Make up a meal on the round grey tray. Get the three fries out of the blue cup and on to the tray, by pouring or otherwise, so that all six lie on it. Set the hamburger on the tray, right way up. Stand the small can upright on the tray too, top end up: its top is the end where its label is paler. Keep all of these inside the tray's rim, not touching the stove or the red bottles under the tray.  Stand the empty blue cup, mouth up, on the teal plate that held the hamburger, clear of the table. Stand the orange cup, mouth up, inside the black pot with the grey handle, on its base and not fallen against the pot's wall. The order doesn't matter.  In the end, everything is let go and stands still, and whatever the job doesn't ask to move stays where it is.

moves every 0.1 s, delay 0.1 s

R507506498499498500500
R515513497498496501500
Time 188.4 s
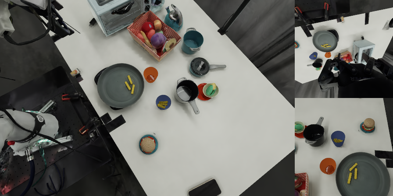C576 R426611349511595528459479589087e338531246

R526522495497494501460
R536528493497492501460
R537527492497492500460
R539528492496491500460
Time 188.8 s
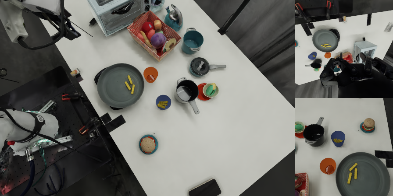C576 R431616348508596527455480587068e342529248

R541528493495490500464
R539525494496491500474
R541527494496490500484
R543529493495490500494
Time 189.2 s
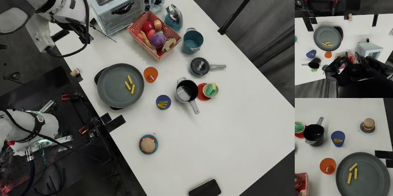C576 R441626345505597524448482583027e353524256

R541527493495490500500
R542529493495490500500
R544530494495490499500
R541528494496491499500
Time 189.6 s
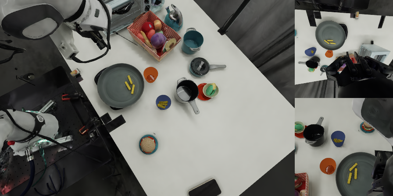C576 R449633343502598520442485580028e362523262

R542529493495490499500
R543530492495489499500
R541527493496490499500
R543529492496490499500
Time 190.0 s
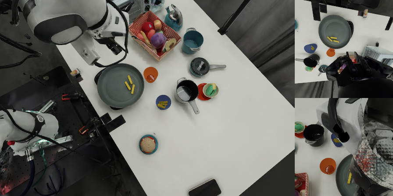C576 R460642341500599516434488574028e375523270

R544530492495490499500
R541528492495490499500
R542530492495490499500
R544531492495489498500
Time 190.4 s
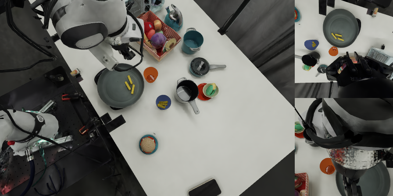C576 R469650339498599513429490569028e384525276

R541529492496490498500
R542531492496490498500
R543532491495489498500
R540530492495490498500
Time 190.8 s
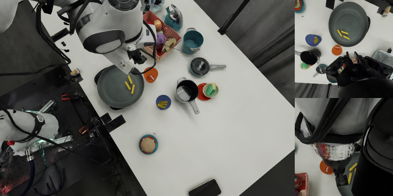C576 R479658338498600509423493563028e394528282

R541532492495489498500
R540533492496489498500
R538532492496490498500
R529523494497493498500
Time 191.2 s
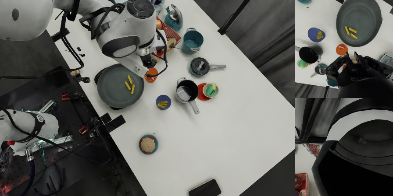C576 R489668335498600504417496555028e405534287

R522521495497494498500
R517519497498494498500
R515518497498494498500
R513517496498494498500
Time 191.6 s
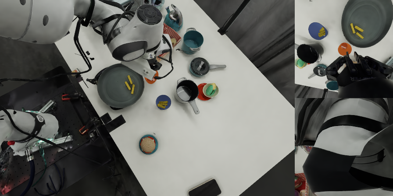C576 R493674335498600502414497552028e410538290

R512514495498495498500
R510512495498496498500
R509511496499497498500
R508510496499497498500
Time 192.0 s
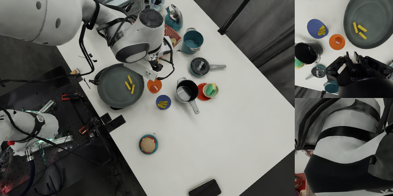C576 R494678335498600501413498550028e413540292

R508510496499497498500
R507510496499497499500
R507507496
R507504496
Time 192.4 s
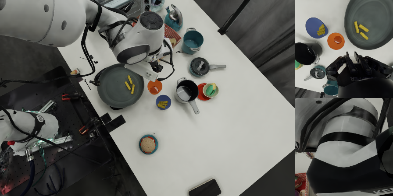C576 R494681335498600500413498549028e414542292

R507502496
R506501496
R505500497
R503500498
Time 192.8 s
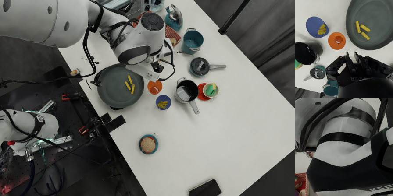C576 R495682334499600500412499548028e415542293

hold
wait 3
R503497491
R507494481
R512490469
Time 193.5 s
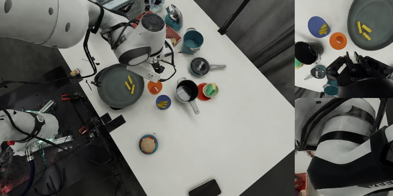C576 R497682333499600500412499547028e415542292

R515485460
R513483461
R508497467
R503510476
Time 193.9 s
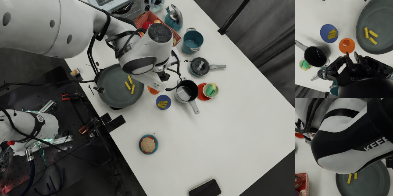C576 R503680322501600500412501547028e417542289

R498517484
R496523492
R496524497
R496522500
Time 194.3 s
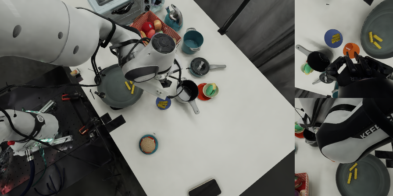C576 R504684317500600499411500547028e419544288

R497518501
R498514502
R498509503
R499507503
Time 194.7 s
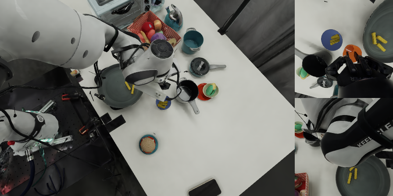C576 R503690316500600498411500546028e422546289

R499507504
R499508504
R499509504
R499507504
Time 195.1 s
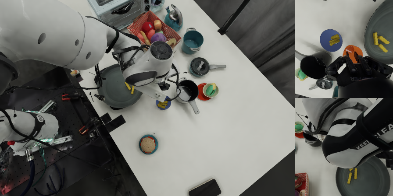C576 R503692316500600498411501546028e422547289

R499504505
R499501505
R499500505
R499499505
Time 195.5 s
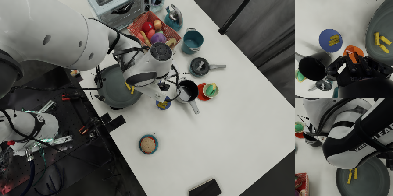C576 R503694316500600498411501546028e423548290

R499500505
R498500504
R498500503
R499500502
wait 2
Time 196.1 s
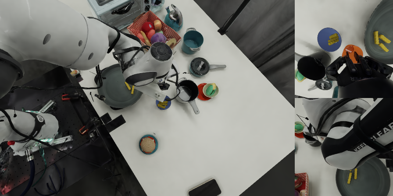C576 R503694317499600500412500547028e423548290

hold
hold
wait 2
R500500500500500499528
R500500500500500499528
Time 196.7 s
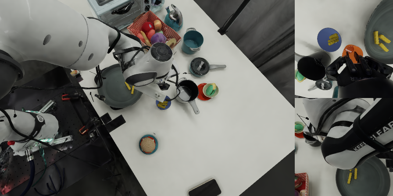C576 R503694317499600500412499547030e423548289

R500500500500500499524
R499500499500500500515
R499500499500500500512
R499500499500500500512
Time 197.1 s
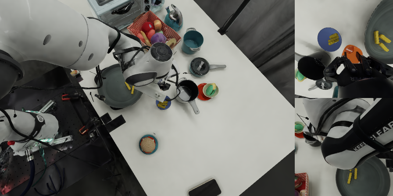C576 R503694317500600500412500547043e423548289

R499500499500500500512
R499500499500500500512
R499500499500500500512
R499500500500500500512
R499500500500500500512
R499490500500500500512
R499481499500500500512
R499462499500500500512
R498446499500500500512
R495433497499500501512
R493426496499500502512
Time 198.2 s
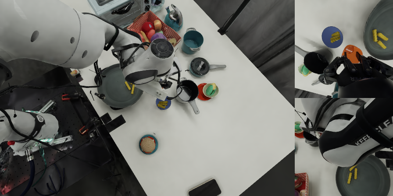C576 R505686318502600501412501547043e420545288

R499426493498500502512
R506429490498500502512
R520447487497500502512
R533464485497500502512
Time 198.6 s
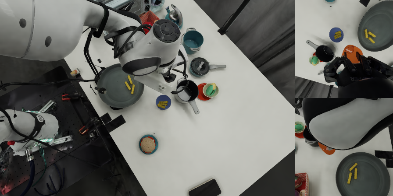C576 R507664319502600503412500547043e412538284

R536480486496500503512
R542492487496500503512
R547499489496500503512
R546503491496499503512
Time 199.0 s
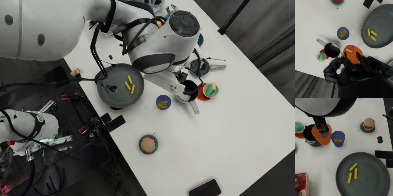C576 R516658316502600503412500548043e414538283

R549503491496499503512
R551503491497499503512
R548502491497500502512
R546511492497500502512
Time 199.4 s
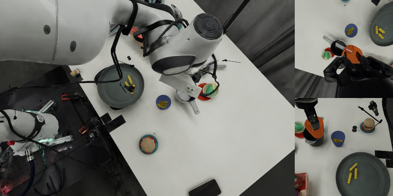C576 R531659314502600503412501547043e423547284

R544520493497500503512
R537523495497500503512
R526532497498500503512
R516539499498500502512
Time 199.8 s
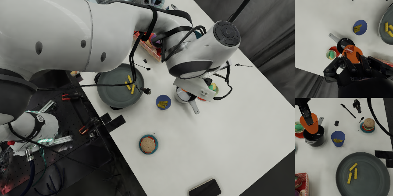C576 R540664312502600502412501548043e430554284

R509539500498500502512
R507540502499500501512
R507537502499500500512
R507533503499500500512
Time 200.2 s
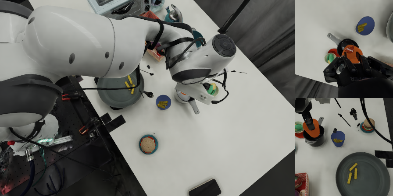C576 R542676311500600501412500548043e435562286

R506525503499500500512
R506520503500500500512
R506516504500500500512
R506514504500500500512
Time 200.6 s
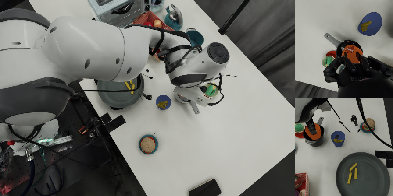C576 R542685311499600500412499548043e438567286

R506512504500500500512
R505511503500500500512
R505509503500500499512
R505508503500500499512
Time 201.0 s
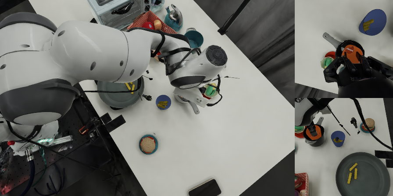C576 R542688311499600500412499548043e439569287

R504509503500500500512
R504509503500500500512
R504507503500500500512
R504504503500500500512
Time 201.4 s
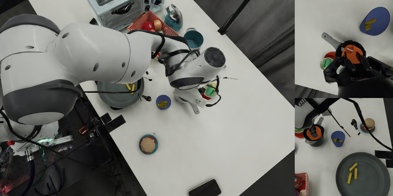C576 R542691311500600500412500548043e439570287

R504502503500500500512
R504500504500500500512
R504500503500500500512
R504500503500500500512
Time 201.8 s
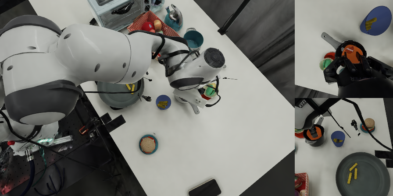C576 R542691311500600500412500548043e440570287

R503501503500500500512
R502501502500500500512
R500501501500500501512
R499500500500500501512
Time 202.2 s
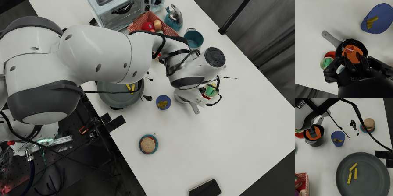C576 R544691312500600501412500547043e440571287

R499499500499500501512
R498499499499500501512
R498499499499500501512
R497499499499500501512
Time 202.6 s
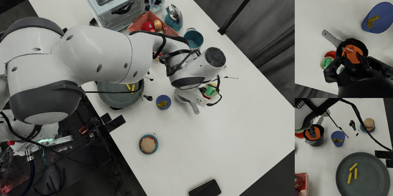C576 R544692312500600501412500547043e440572287

R498499499499500501512
R499499499500500500512
R499499499500500500512
R499500499500500500512
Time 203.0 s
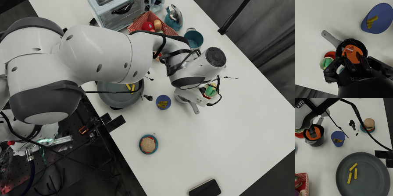C576 R544692312500600500412499547043e440572287

R499500499500500500512
R499500499500500500491
R499500499500500500491
R499500499500500500491
R499500499500500500493
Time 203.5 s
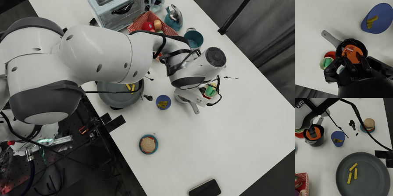C576 R544692312500600500412499547038e440572287

hold
hold
R500500500
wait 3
R500491500
R500481500
R498465497
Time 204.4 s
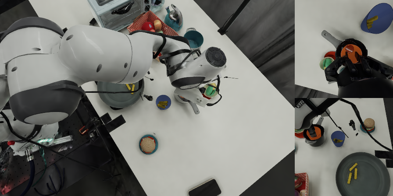C576 R544691312500600500412500547035e440571287

R494451493
R484456481
R474466470
R469479465
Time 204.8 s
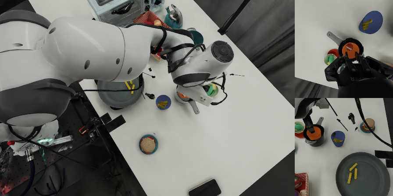C576 R544680310500600501412500548035e437565285

R465488461499499501540
R466492460499499499540
R469494464499499498540
R469495463499499497539
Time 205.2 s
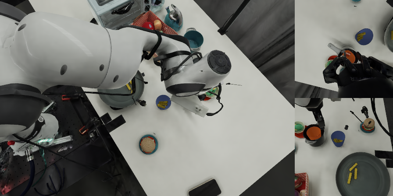C576 R535677299497600501412497548052e433556281

R468494463500499497530
R471494465500499497521
R470493463500499497512
R470492462500499497500
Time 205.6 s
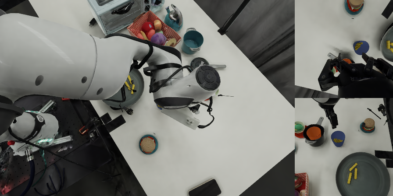C576 R526677287497600500413497548087e427549277

R472493465500499497500
R472493464500499497500
R472493464500499497500
R474493466500499496500
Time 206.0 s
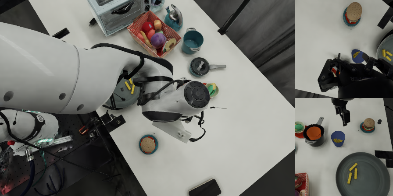C576 R517677276496600500412497548087e423543273

R474492465500499496500
R473492464500499496500
R475492466500499496500
R475492465500499496500
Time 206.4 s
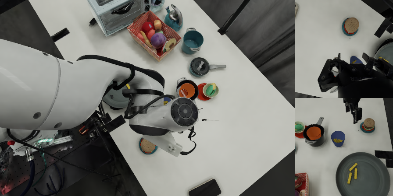C576 R510677267497600500412497548087e419540270

R475492464500499496500
R477493466500499496500
R476495465500499496500
R477496466500499496500
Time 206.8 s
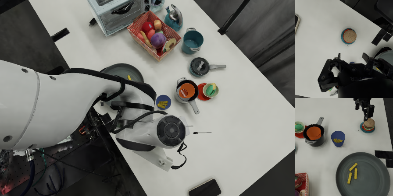C576 R502676256497600500412497548087e414536266

R479497468500499496500
R486496477500499496500
R492501484500499496500
R496505489500499496500
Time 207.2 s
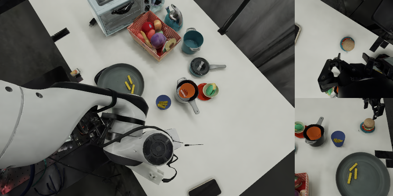C576 R494677246497600500412497548087e411534263

R498508491500500496500
R500509491500500496500
R503508491500500497500
R505508493500500497500
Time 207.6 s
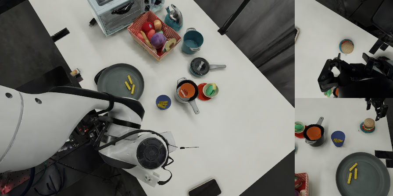C576 R492680245497600500412497548087e411534263

R508509494500500497500
R509510496500500496500
R509511496500499496500
R509511497500499496500
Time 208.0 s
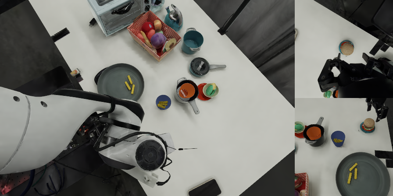C576 R491682244497600500412497548087e412535263

R509508497500499497500
R510504498500500497500
R510501498500500496500
R511500498500500496500
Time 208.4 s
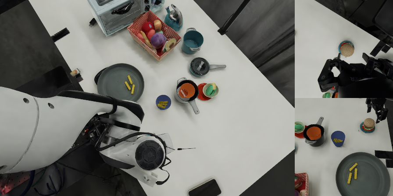C576 R491684244497600500412497547087e414536262

R511500498500500496500
R510500498500500497500
R508500499
R506501499
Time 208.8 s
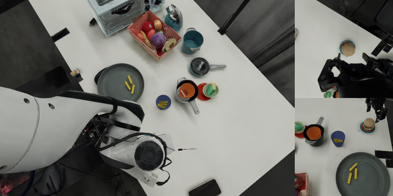C576 R492684243499600500412499548087e414536262

R505501500
R504501500
R503500500
hold
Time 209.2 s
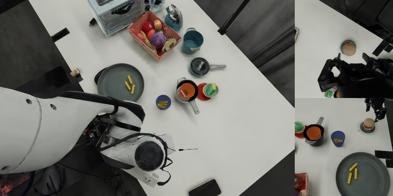C576 R493684243500600500412500547087e414536262

hold
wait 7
R498507500
R497514500
R498523500
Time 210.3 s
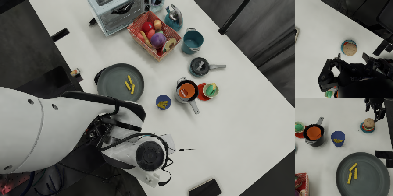C576 R494685243499600500412499548087e415537262

R499527499
R502527499
R503524499
R505520499
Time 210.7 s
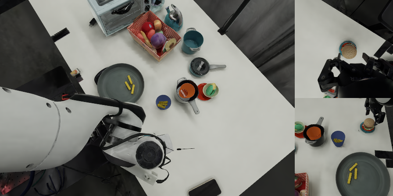C576 R492691244498600501412498548087e419540262

R505516499
R505513498
R504510498
R504510498
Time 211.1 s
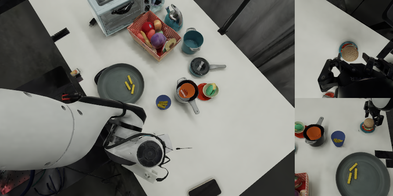C576 R492696243498600501412498548087e422542261

R504510499
R504510499
R504508499
R504505499
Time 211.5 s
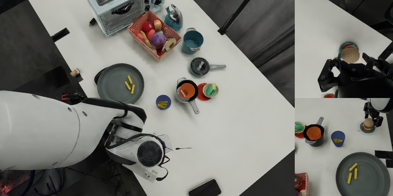C576 R492699243498600501412498548087e424544261

R504503499
R503501499
R502501500
hold
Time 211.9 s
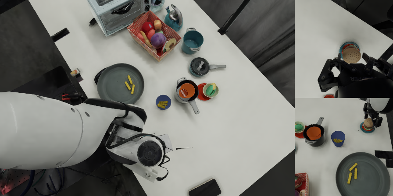C576 R493699243499600500412499548087e424545261

hold
hold
hold
hold
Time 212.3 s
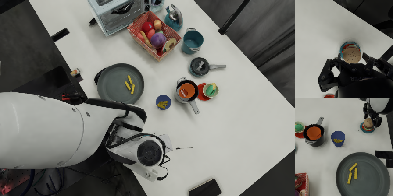C576 R493700243499600500412499547087e425545261

R499499500500500500460
R499499500500500500460
R499499500500500500460
R499499500500500500460
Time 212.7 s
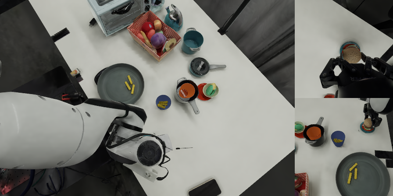C576 R493700243500600500412499547065e425545261

R499500500500500500460
R498500500500500500460
R498500500500500500460
R498500500500500500460
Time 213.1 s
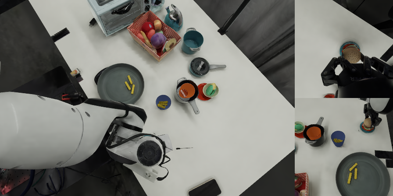C576 R493699243500600500412500547063e424545261

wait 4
R498491500500499500490
R498482500
R499464500500495500490
R500447500500493500490
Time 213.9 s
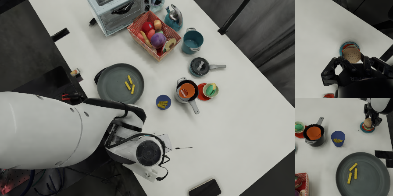C576 R493698243501600500411500546063e422543261

R494436507500488501490
R487431514499484502490
R477443524498482502490
R471457533498481502490
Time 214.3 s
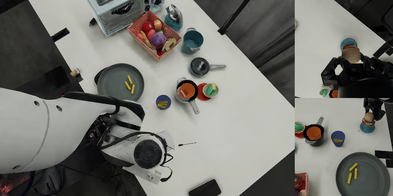C576 R494684246502600501407501537063e414536262

R470471534498483502490
R469482537499484502490
R470487537498484502490
R474489533498485502490
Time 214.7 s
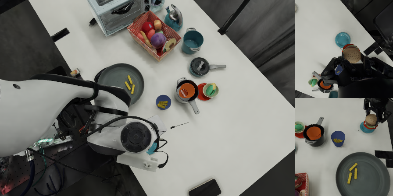C576 R485678258501600502402500519062e403530265

R475490534498485501490
R476490535498485500490
R479490532498486499490
R479490534498485499490
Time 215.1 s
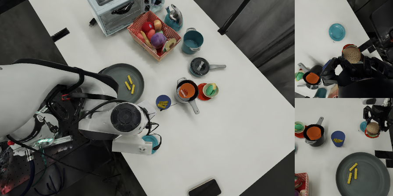C576 R477677269498600502400498505062e398528267

R479490535498485498490
R481490533498486498490
R481491534498485498490
R480491535498485498490
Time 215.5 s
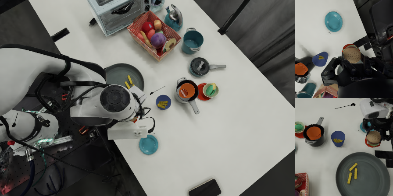C576 R470677280498600501400498491062e394526270

R483491532499486498490
R482491534499485498490
R481491536499485498490
R483491534499486498490
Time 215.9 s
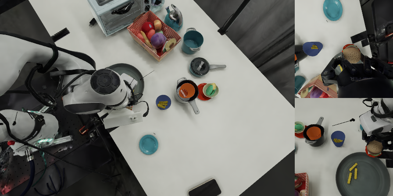C576 R463677291498600501403498477062e390525272

R482493537499485497490
R482495538499485497490
R483496535499486498490
R485505531499485498490
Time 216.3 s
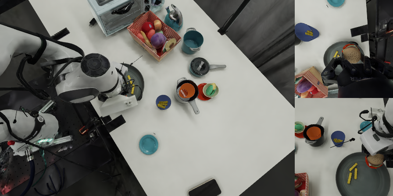C576 R457678300498600501406498465062e388525274

R490511526499486498490
R493516522499487498490
R498520515499490498490
R502521510500493499490
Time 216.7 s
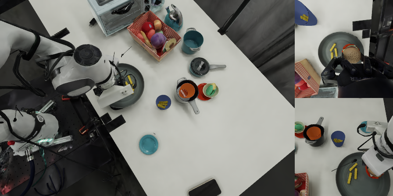C576 R451681308499600500412499452062e390526276

R505519506500495499490
R507516504500496499490
R508513504499497499490
R510508503
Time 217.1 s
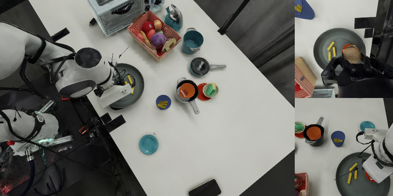C576 R450686309499600501414499449062e395528278

R511507502
R512507503
R512508503
R511507504
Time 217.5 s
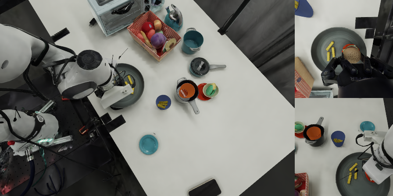C576 R450689309499600500415499447062e398529278

R511505504
R511503505
R511501505
R511500504
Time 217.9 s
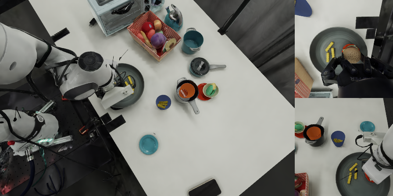C576 R450691308498600500415499447062e400530279

R511499504
R511499504
R509499504
R505500503
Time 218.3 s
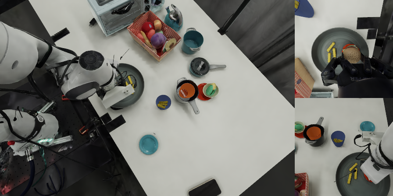C576 R452690309500600500415500447062e400530279

hold
hold
hold
R499500498
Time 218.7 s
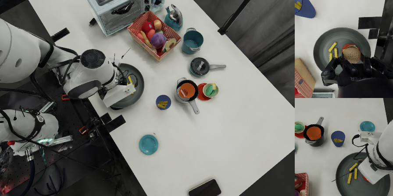C576 R453691310500600500415500448062e401530280

R499499498
R499499499
hold
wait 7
R500499500500499500525
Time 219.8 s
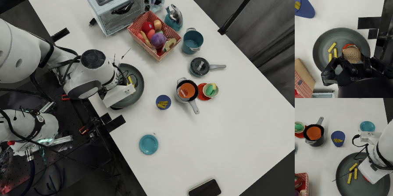C576 R453691310500600499415500448062e401530280

R500499500500499500525
R500499500500499500525
R500499500500499500518
R500499500500499500508
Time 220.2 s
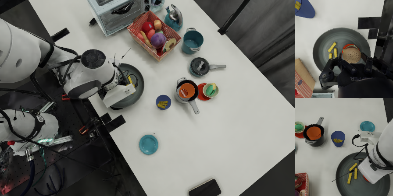C576 R453691310500600499415500448083e401530280

hold
hold
hold
hold
hold
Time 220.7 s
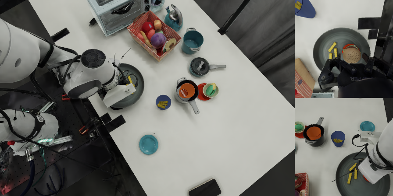C576 R453691310500600499415500447087e401530279

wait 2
R499491499
R500481499
R503465498496501497500
R507452498493501495500
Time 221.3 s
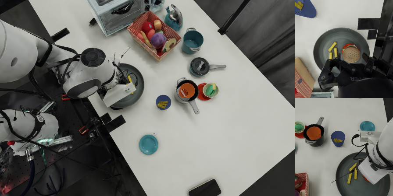C576 R453688310500600499416499446087e398529279

R520457498488502491500
R532466498485502489500
R535480499486503489500
R540493500487503490500
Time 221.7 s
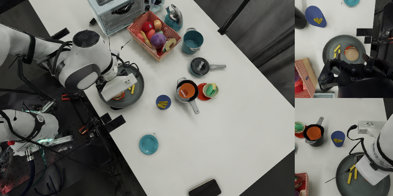C576 R459676308508599486416499445087e389526276

R544501501487503491500
R545507502487503492500
R548511503487503492500
R550513504486503491500
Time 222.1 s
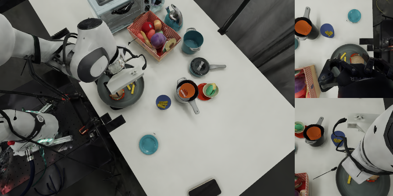C576 R471672305518594472416500445087e393527277

R547513505487502492500
R548514505487502491500
R549514505486502491500
R547514505487502491500
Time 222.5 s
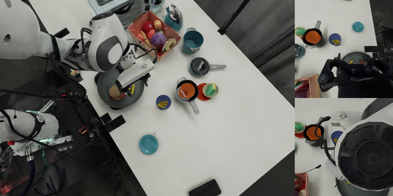C576 R486671304527586456416499446087e402532283

R548517505486502491500
R547519505486501491500
R544521505487501491500
R531521507491501494500
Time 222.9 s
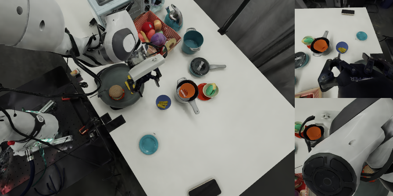C576 R498671303534577445415499447087e409537287

R522527507493501494500
R516529506493501495500
R512531506494500495500
R510531506494500496500
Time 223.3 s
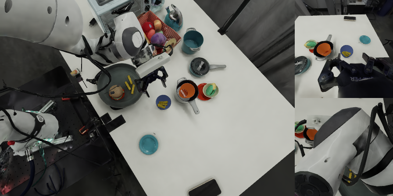C576 R505674303537570439415499447087e415542292

R507527506496500496500
R504525506497500497500
R502524505
R501523505
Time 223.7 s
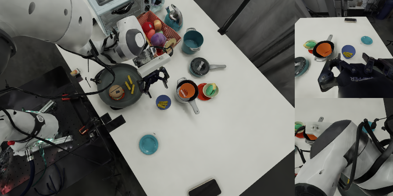C576 R508678303539566436415499447087e418547296

R500524505499500498500
R499524504
R499522505
R498520505
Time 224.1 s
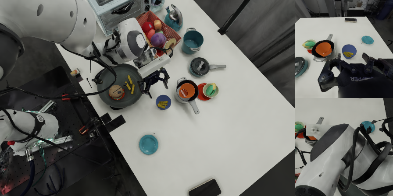C576 R508680303540565435415499447087e419548297

R498517505
R498515505
R498515505
R498515505
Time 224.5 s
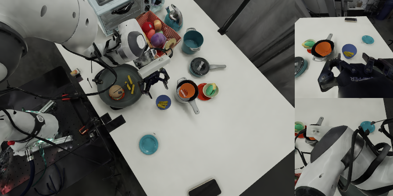C576 R508681303540565435415499447087e420549298

R498514505
R499511504
R500506502
R501502501
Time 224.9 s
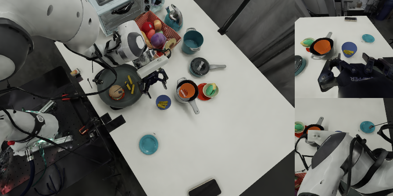C576 R507685304540564434415500447087e421551300

hold
hold
hold
hold
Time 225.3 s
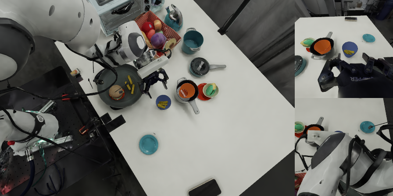C576 R508685304541564434415500447087e421552300

hold
R499499499
R499499499
R499499498
R499499498
R499506496
R500514495
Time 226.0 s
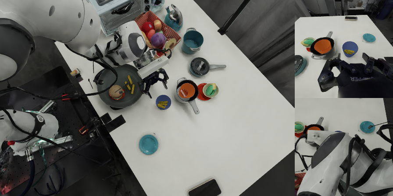C576 R508686304541564435415500447087e421552300

R503524490
R506530487
R508532486
R511526486
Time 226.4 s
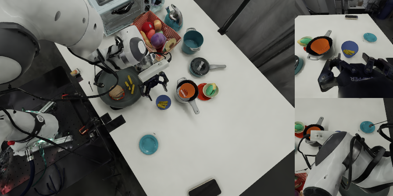C576 R508691300540565435415500447087e423554300

R513518488
R514512490
R513509492
R511508493
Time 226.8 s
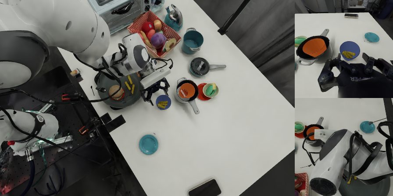C576 R510694296540565435415499447087e425556299

R510508494
R510508494
R510507494
R509507496
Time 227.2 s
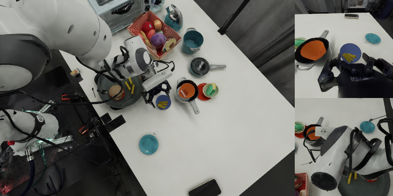C576 R512695293540565435415500447087e426557298

R507507498
R506506501
R505506502
R505506502
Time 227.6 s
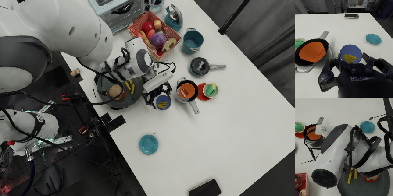C576 R513695293540565435415500447087e427557298

R505506502
R504506502
R503504501
R502502501
hold
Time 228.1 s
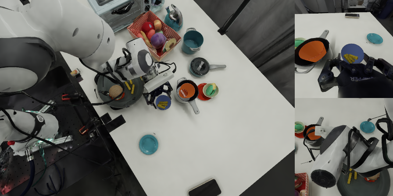C576 R514697293540565435415500447087e428559299

hold
R499498499
R499498499
R498498499
R498498499
R498498499
R498498499
R498498499
R498498499499501500460
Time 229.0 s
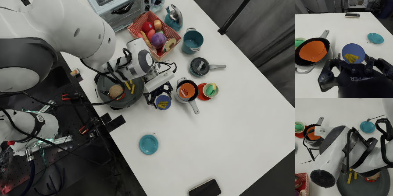C576 R515697293541565435415500447087e428559299

R498498499499501500460
R498498499499501500460
R498498499499500500460
R498499499499500500460
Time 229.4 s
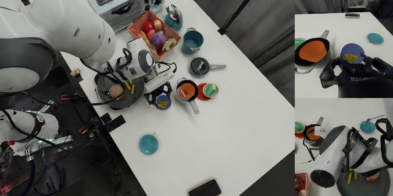C576 R514697293540565435415500447073e428559299

R498499500499500500460
hold
hold
hold
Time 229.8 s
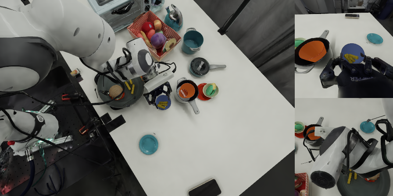C576 R514696293541564435415500447073e428559299

hold
R500490499501501501490
R500480499
R500463499505501503490
R498450500508500506490
R488446505514500511490
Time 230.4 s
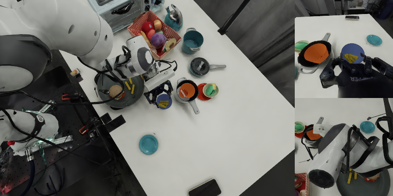C576 R515691293541564435415501448073e426555297

R479448511520499514490
R467461520524499516490
R460472526526498516490
R467485521519498512490
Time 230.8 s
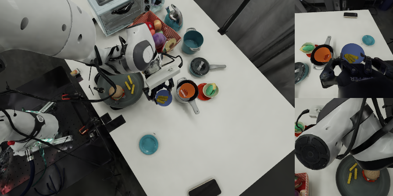C576 R511677296532578445414500450073e418544289

R466492523519497511490
R464497527520497512490
R472498524518497510490
R471496525519497510490
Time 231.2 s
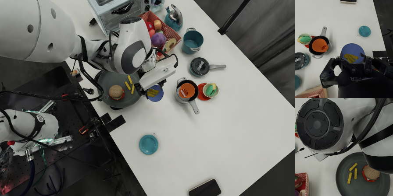C576 R500674302522589459414498450073e411537284

R470494527520498510490
R475494524518498508490
R473493526518498508490
R470493528520498509490
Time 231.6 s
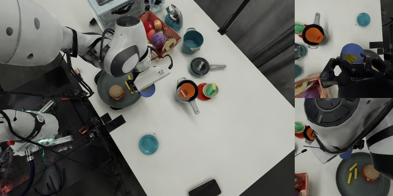C576 R490674309512596473414497450073e407534280

R475493525518497507490
R474492526519497507490
R473491527520498507490
R477492525518498506490
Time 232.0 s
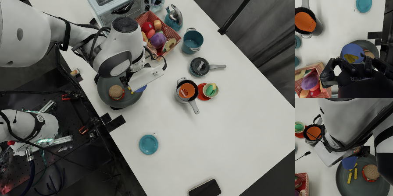C576 R478674317500600491414495449073e403531278

R476491526518498505490
R474491527519498505490
R477491525518498505490
R476491526519499505490
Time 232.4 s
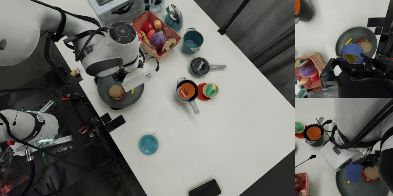C576 R469673324491599506414495449073e399529277

R475491527520499506490
R482492522516499504490
R482493520518499505490
R481494521520499508490
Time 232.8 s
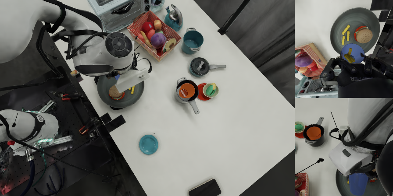C576 R458673331482596523414496449073e397528277

R484497520523499510490
R489500517524499510490
R499504513523499509490
R505508511522499508490
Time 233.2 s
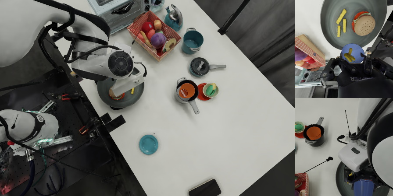C576 R451674335472588539415496448073e398529276

R510509511520500507490
R514508512519500506490
R517506513518500506490
R518505512518500505490
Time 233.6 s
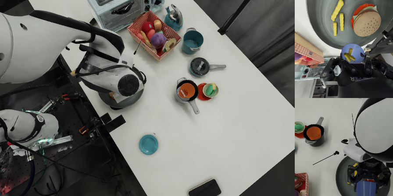C576 R448677335464578551415495447073e406532273

R518504511518501505490
R518505510518501505490
R518505508518502505490
R519505508517502505490
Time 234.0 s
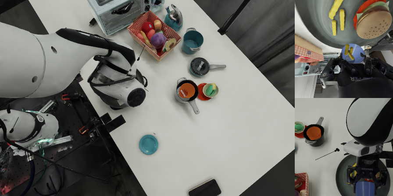C576 R448679336458568560416495446073e414536270

R520505508517502504490
R520504508517502504490
R520503507515502503490e528525476
R519502507513503502490e524523476
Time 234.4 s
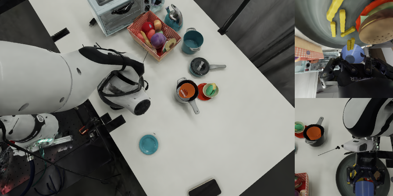C576 R448682336453558567416494446073e421542266

R519500506511502500490
R517498506508501498490
R516496505506500497490
R515495505505500497490
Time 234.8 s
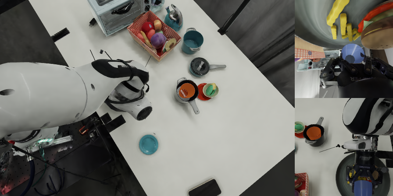C576 R449683337453552571415495448073e426546262

R515495504505500496490
R513497502504500497490
R508499500503500498490
R504500500
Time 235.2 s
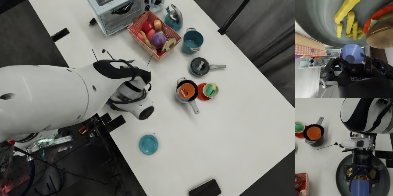C576 R452682338454551573415499447073e426546261

hold
hold
hold
hold
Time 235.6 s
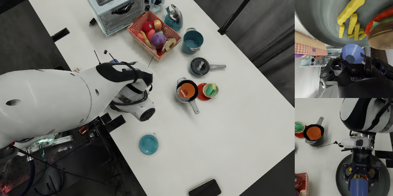C576 R453682338455550574415500447073e427547260

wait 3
R499491499
R499481499498501500490
R501465496494502497490
R502452492489503494490
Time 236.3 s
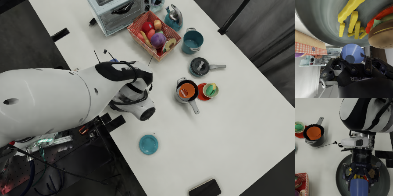C576 R453680338454550574415501447073e425545261

R506455478482504491490
R508463465478506489490
R504477466481505491490
R506488460480506490490
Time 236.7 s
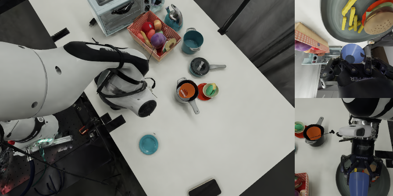C576 R457669334460561568414501448073e413536264

R509497455479506490490
R510500459481506491490
R513500456481507491490
R516500454480507490490
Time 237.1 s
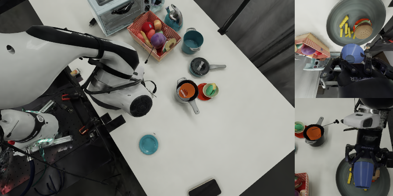C576 R460667324467575557413500450073e403530267

R514500459482506491490
R515499457481506490490
R517499455480507489490
R515499460482506490490
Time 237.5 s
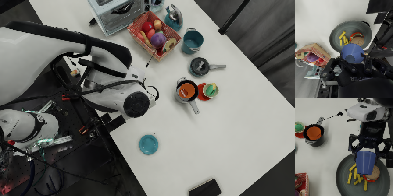C576 R464667312475586545412499453073e397527268

R516498458481507490490
R517498456480507490490
R515498461483506491490
R516498460482506490490
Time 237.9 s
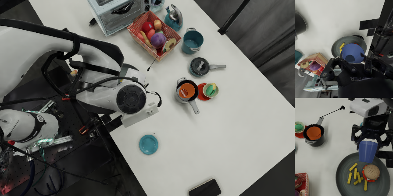C576 R470668299485595527410498457073e393526269

R518498457481507489490
R516498462483507490490
R517497460483507490490
R518497458482506490490
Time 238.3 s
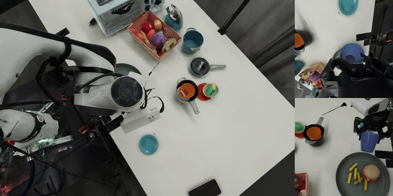C576 R474668288492599510408497460073e392526269

R517496462484506490490
R518497461484506490490
R519497460483506489490
R517498466486506490490
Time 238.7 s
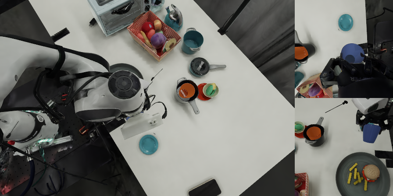C576 R478667277498600493407496463073e391526268

R519499466486506490490
R521500465485506490490
R521501470487505491490
R523504469486505492490
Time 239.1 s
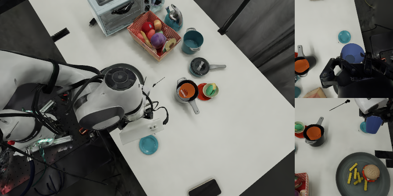C576 R483666262507596472406497467073e393526266

R524505467484506492490
R520506473487505493490
R521510472485506493490
R521513470483506493490
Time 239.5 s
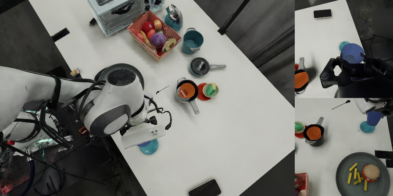C576 R487667253511590458405498470073e397527264

R518512479486505494490
R517522482486505494490
R517530482483505494490
R514528488486504495490
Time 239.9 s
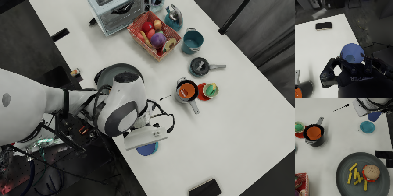C576 R491670243514581442403498474073e404531263

R511538496488504495490
R509542502491504496490
R507543503491503496490
R506535505494502497490
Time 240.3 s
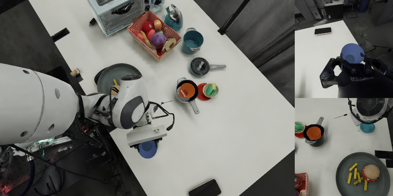C576 R493678240515571431403498477073e415537263

R505531505495502497490
R504526504497502497490
R503523504497502497490
R502521504498502498490e517516512
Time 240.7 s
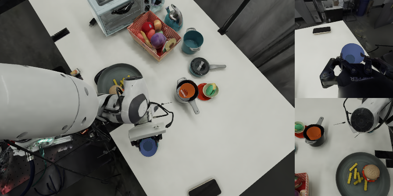C576 R494686240515566427402498478073e423543264

R502519505498501498490e515515512
R502515505
R501514506
R500514504
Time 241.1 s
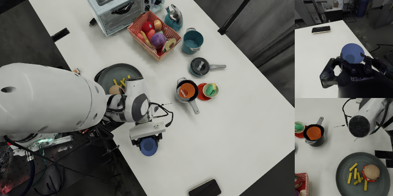C576 R494690240515565425402499479073e427547265

R500515504499501499490
R500515504
R500512505
R500510505
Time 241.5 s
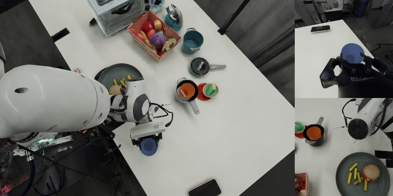C576 R494693240515564424402498479073e428548266

R500507504
R499506504
R499505504
R499505504
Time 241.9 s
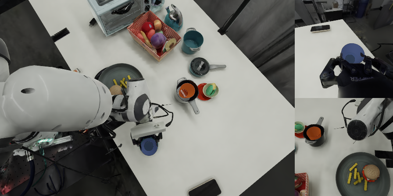C576 R495693240515564424402498480073e429549266

R499505504
R499504503
R500503502
hold
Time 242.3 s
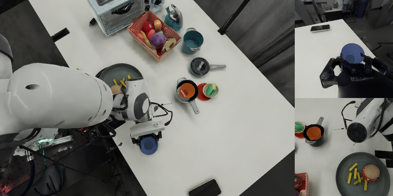C576 R494694241515563424402499480073e430550267

hold
hold
hold
hold
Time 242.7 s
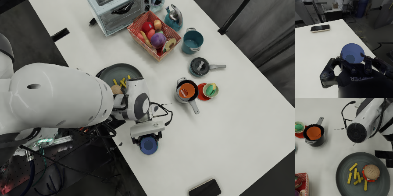C576 R494694240515563424402499480073e430550267

hold
R500501501501500500514
R500501501501500500514
R500501501501500500514
R500500500501500500508
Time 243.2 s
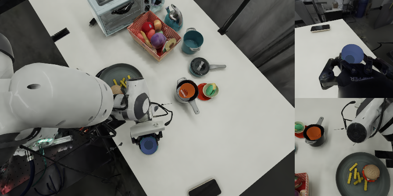C576 R494695241515564424402499480088e430550267

hold
hold
hold
hold
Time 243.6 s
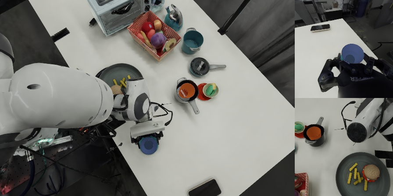C576 R495695240515564425402500480087e429549267

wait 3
R498491506
R497483511
R496465516500501500500
R493450520500503501500
R479444526500507502500
R467443530499511502500
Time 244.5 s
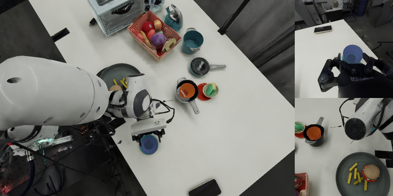C576 R496686245515566426402502482087e425545268

R457456533498512503500
R452469535498512503500
R453481532498511504500
R453488531498511504469
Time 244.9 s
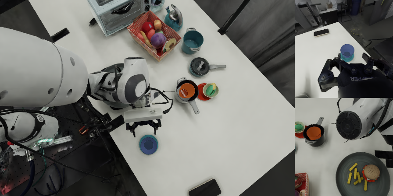C576 R487676256507566426400502492087e417539271

R453490531498512503469
R455491531498511502473
R455491532498511501483
R454491533498512501492
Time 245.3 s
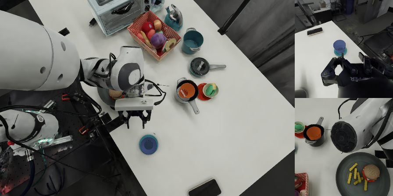C576 R479676264501567426400501500059e415537274

R455491532498512502500
R455491532498512502500
R455492533498511502500
R456492531498511502500
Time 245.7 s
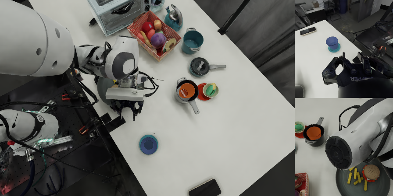C576 R469676274493568427400501510056e414537277

R455492533498511502500
R454491533498511502500
R456491532497511502500e490497516
R455491533497511502500e490497516
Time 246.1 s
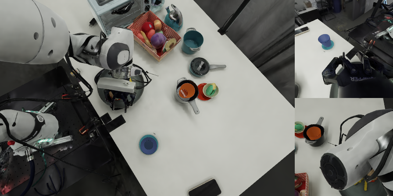C576 R459676284487569429402501519056e413537280

R455491534497511502500
R458491532498511501500
R458490532498511502500
R458490533498511502500
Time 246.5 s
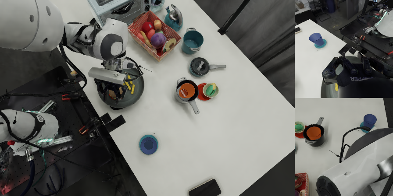C576 R447676295480569431404501529056e411537284

R459490533498511502500
R458490535498511502500
R456490536497511503500
R457491534497511503500
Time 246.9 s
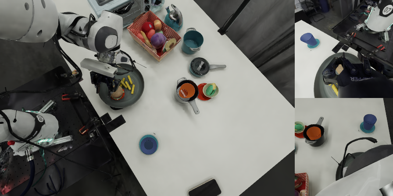C576 R438676304474570434407502538056e410537287

R457492535497511503500
R456493537498511503500
R457494535498511504500
R456494536497511504500
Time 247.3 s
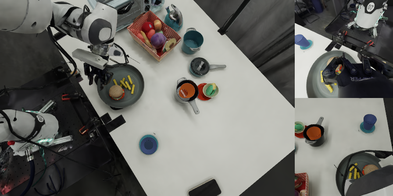C576 R428675314469571437411502546056e409537289

R455494537497511504500
R456494536497511504500
R455494537497511504500
R454495537498511505500
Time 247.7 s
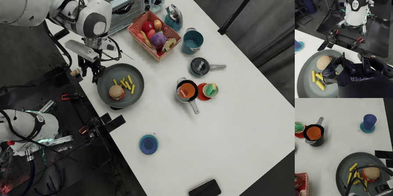C576 R420676323464572440415502553056e408538291

R456495535498511505500
R456497536498511504500
R455499538498511504500
R456501537498511504500
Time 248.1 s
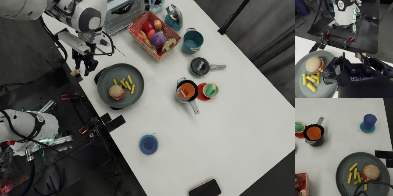C576 R409676333458572444422502562056e409539295

R456508538499511503500e503512519
R457513538499512503500e505514520
R460515535499512503500
R469520525499510503500
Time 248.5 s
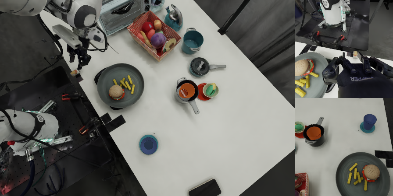C576 R401678342453572449427502569056e410541298

R479522515499508504500
R485522508499507504500
R487519506498506504500
R487515506498505504500
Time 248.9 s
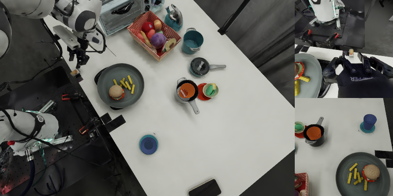C576 R397685345450573452432501573056e412545301

R487512506498504503500
R488510505498503503500
R488509504498502503500
R488509503498502502500
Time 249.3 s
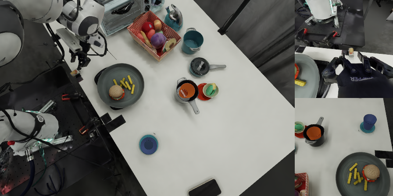C576 R396689346448572454434500575056e415548302

R489509503498502502500
R489507503498502502500
R490504502498501502500
R490501502498501502500
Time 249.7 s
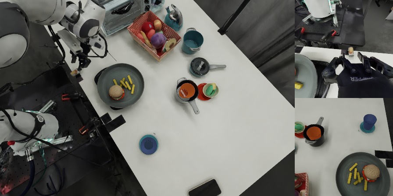C576 R396692346447572455435500576056e416549303

R491500502
R491499502
R491499502
R491499502
R492499502
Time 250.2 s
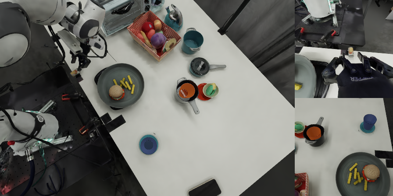C576 R395692346447572454435500576056e416550304

R495498501
R498498500
R500497499
R501497498
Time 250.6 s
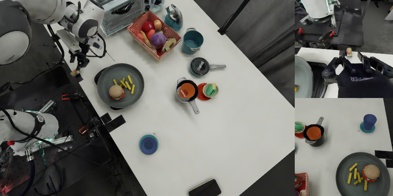C576 R393692347446571454436500576056e416550305

R500497498
R500498499
hold
hold
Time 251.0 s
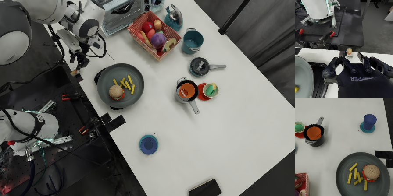C576 R393692347446570454436501577056e416550305

hold
R497508497
R494517495
R494517495
R493522495
R495524496
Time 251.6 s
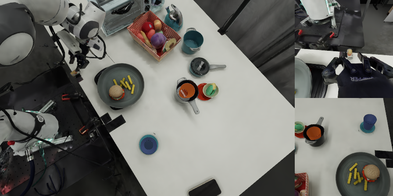C576 R392693345444569453436500577056e417552305

R495524496502499498500
R496523496502499497500
R498521496502499497500
R500517496502498496500
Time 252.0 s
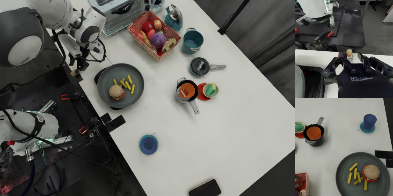C576 R389698345443568454437500578056e419555307

R501516496502498496500
R501516496502498496500
R501517496502498496500
R501518495502498496500
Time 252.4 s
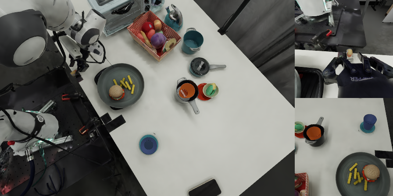C576 R389700344442568454437499578056e419556308

R501515496502498496500
R502513496502498496500
R502510497502497496500
R503509497502497496500
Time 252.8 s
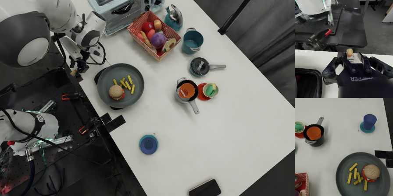C576 R388702344442567454437499578056e420557308

R503509497502497496500
R503509498502498496500
R502507498501498496500
R501504498
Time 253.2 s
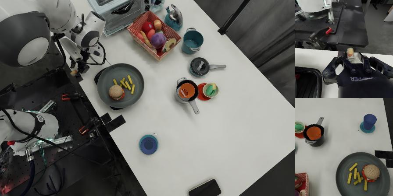C576 R389704343445569454436500577056e420557308

R501502499
hold
hold
hold
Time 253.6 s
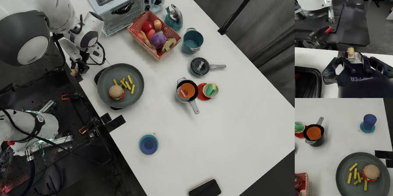C576 R389705343446570454435501576056e420557309

hold
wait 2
R500499500501500500460
R500499500501500500460
R500498500500500500460
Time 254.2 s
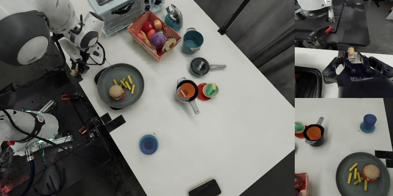C576 R389705343446570454435501576047e420557309

R500498499500500501460
R500498499500500501468
R500498499500500501475
R500498499500500501475
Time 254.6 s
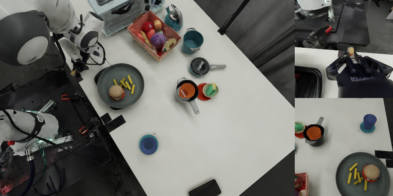C576 R389705343446571454435501576024e419557309

R500498499500500501476
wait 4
R499489500501501500490
R499479500502503498490
R499460501505508495490
R498445502507513492490
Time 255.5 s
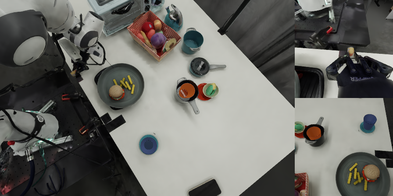C576 R390702343446571455436501577024e418554306

R499435502509517487490
R501432500510519484490
R505438496509520481490
R509445494509520479490
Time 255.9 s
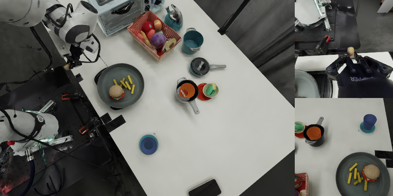C576 R389683345446579471452499588024e403537294

R516456493508520478490
R522464493508520477490
R528473494507520477490
R531478495506521477490
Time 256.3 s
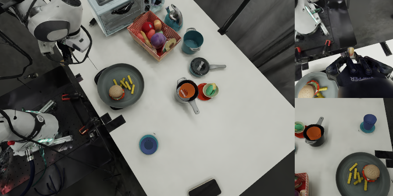C576 R394671343458590487471501596024e379525284

R534485497505521478490
R535489498504522478490
R537493499503522479490
R537495500502523480490
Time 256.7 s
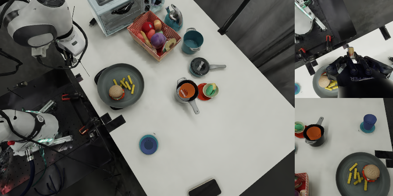C576 R404668341476597496490501600024e363523279

R538497501501523480490
R538497502500522480490
R539498502499521480490
R539497502497521480490
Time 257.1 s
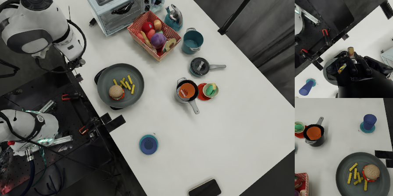C576 R416668339495600500513501599024e357524278

R539497502496521480490
R539497503496521481490
R539497504496521481490
R540497506495520481490
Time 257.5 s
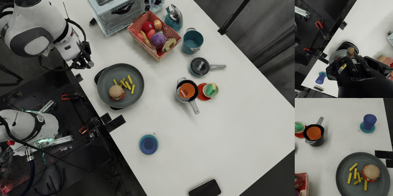C576 R426668336511599493531503595024e355525282

R540496508495520482490
R540495511495520482490
R540495513494520483490
R540496514493520483490e499518544
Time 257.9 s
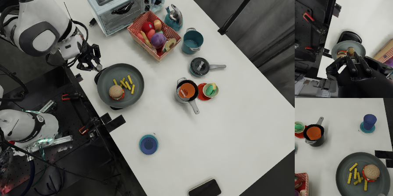C576 R437669333526595481551503586024e354528291

R538499514491520483490
R536501514490520484490
R533507516488519484490
R531513517487519484490
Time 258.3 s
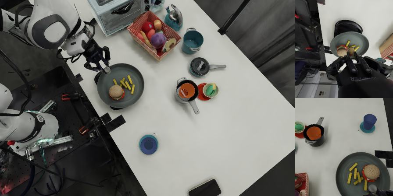C576 R446671330533588465568503573024e353534305

R523524520488517485490
R516530523490515487490
R510532526492512489490
R507522528496508492490
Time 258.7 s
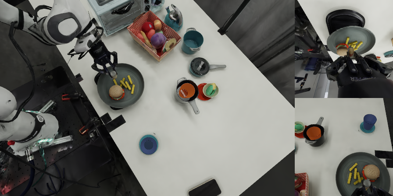C576 R452680327535576445582504558024e351548322

R505518531499505494490
R503515533501504496490
R501515535502504497490
R500514535503504498490e500519513
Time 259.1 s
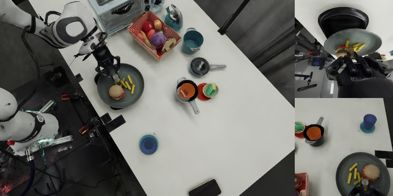C576 R453686326536570438585503553024e350559331

R500512535504503498490
R499508535504502499490
R498508536504500499490
R497508536505500500490
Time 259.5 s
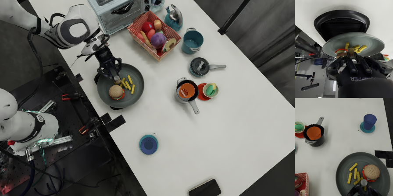C576 R454689325536568436586503551024e350563334

R497509536506500500490
R497509536506501500490
R497506536506501500490
R497504537507500500490
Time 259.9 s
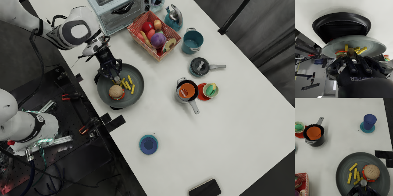C576 R454691325536567435586503550024e350566335

R497502537507500500490
R496501537507500500490
R496501537507500500490
R496501537507500501490
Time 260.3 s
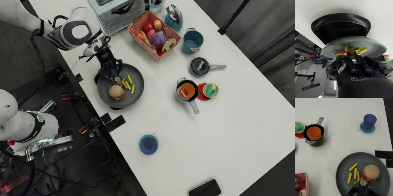C576 R454692327536567435587502550024e350567336

R496500532506499501490
R497499521504500501490
R497499510
R497499502
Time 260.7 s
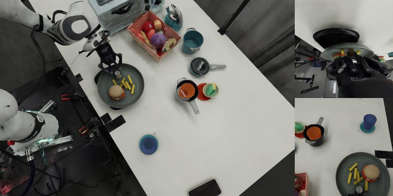C576 R454692334536570438586500551024e350567336

R498499499
R498499498
R498500498
R498500498
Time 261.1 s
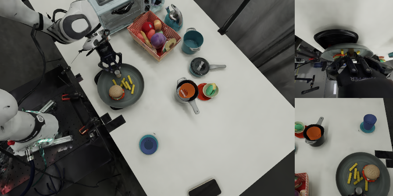C576 R453692335535571439587500550024e351566335

R499500498
R499500498
R500499498
hold
hold
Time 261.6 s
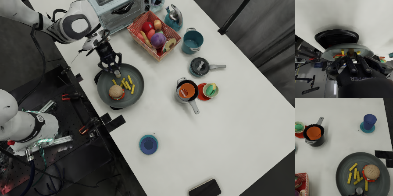C576 R453692335535571439587500549024e351565335

hold
hold
hold
R501499501500499500521
R501499501500499500521
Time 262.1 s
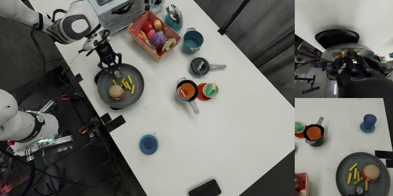C576 R453692334535571438587500549024e351565335

R501499500500499500521
R501499500500499499513
hold
hold
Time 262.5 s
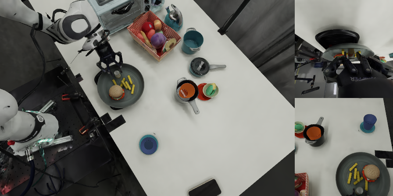C576 R453692335535571439587501550046e351565335

R502499500
R503499500
R503499500
R503499500
R502499500
hold
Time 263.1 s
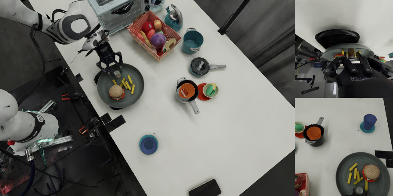C576 R453692334535571439586500550046e351565335

R499494503
R497487507
R494475511
R490464513
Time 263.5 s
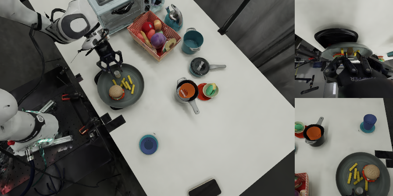C576 R454690336537571440586499551046e350564334

R488454510
R487447508499503502500
R488449503499503503500
R489452500499503503500e491475477
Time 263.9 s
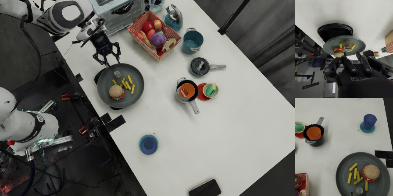C576 R453675340539570440585497552046e346558329

R490462497499502504500e492480481
R492468496499502504500
R493480496498501503500
R494489496498501503500
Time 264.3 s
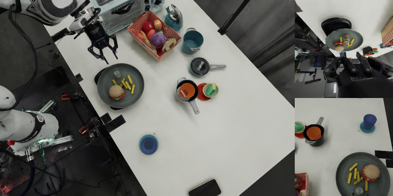C576 R452665341538571441586497551046e344553324

R494495496497501503500
R495497496497501503500
R496498496497501503500
R496498497497500503500
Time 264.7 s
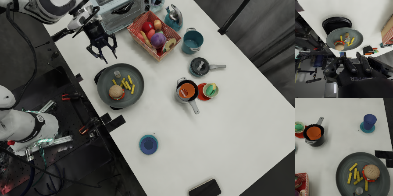C576 R451664340537571440586497550046e343552323

R497498498498500502500
R498498501
R499498502
R500498502
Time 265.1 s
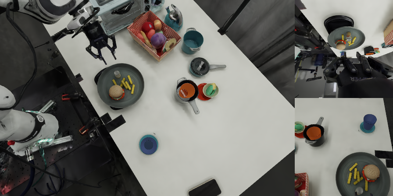C576 R450664339536570439586500550046e343552323

R500499502
hold
hold
hold
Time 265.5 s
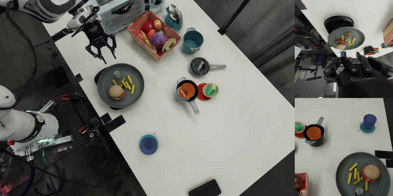C576 R450663340536570439586500551046e343552323

hold
hold
hold
hold
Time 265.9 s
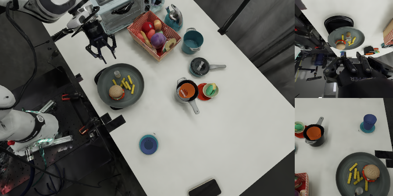C576 R450663340536570439586500551046e343552323

hold
hold
hold
hold
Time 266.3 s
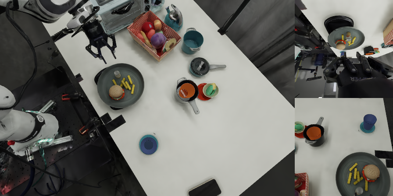C576 R450663340536570439586500551046e343552323

hold
hold
hold
hold
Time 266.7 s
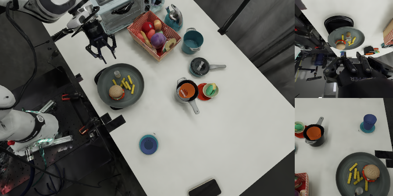C576 R450663340536570439586500551046e343552323

done
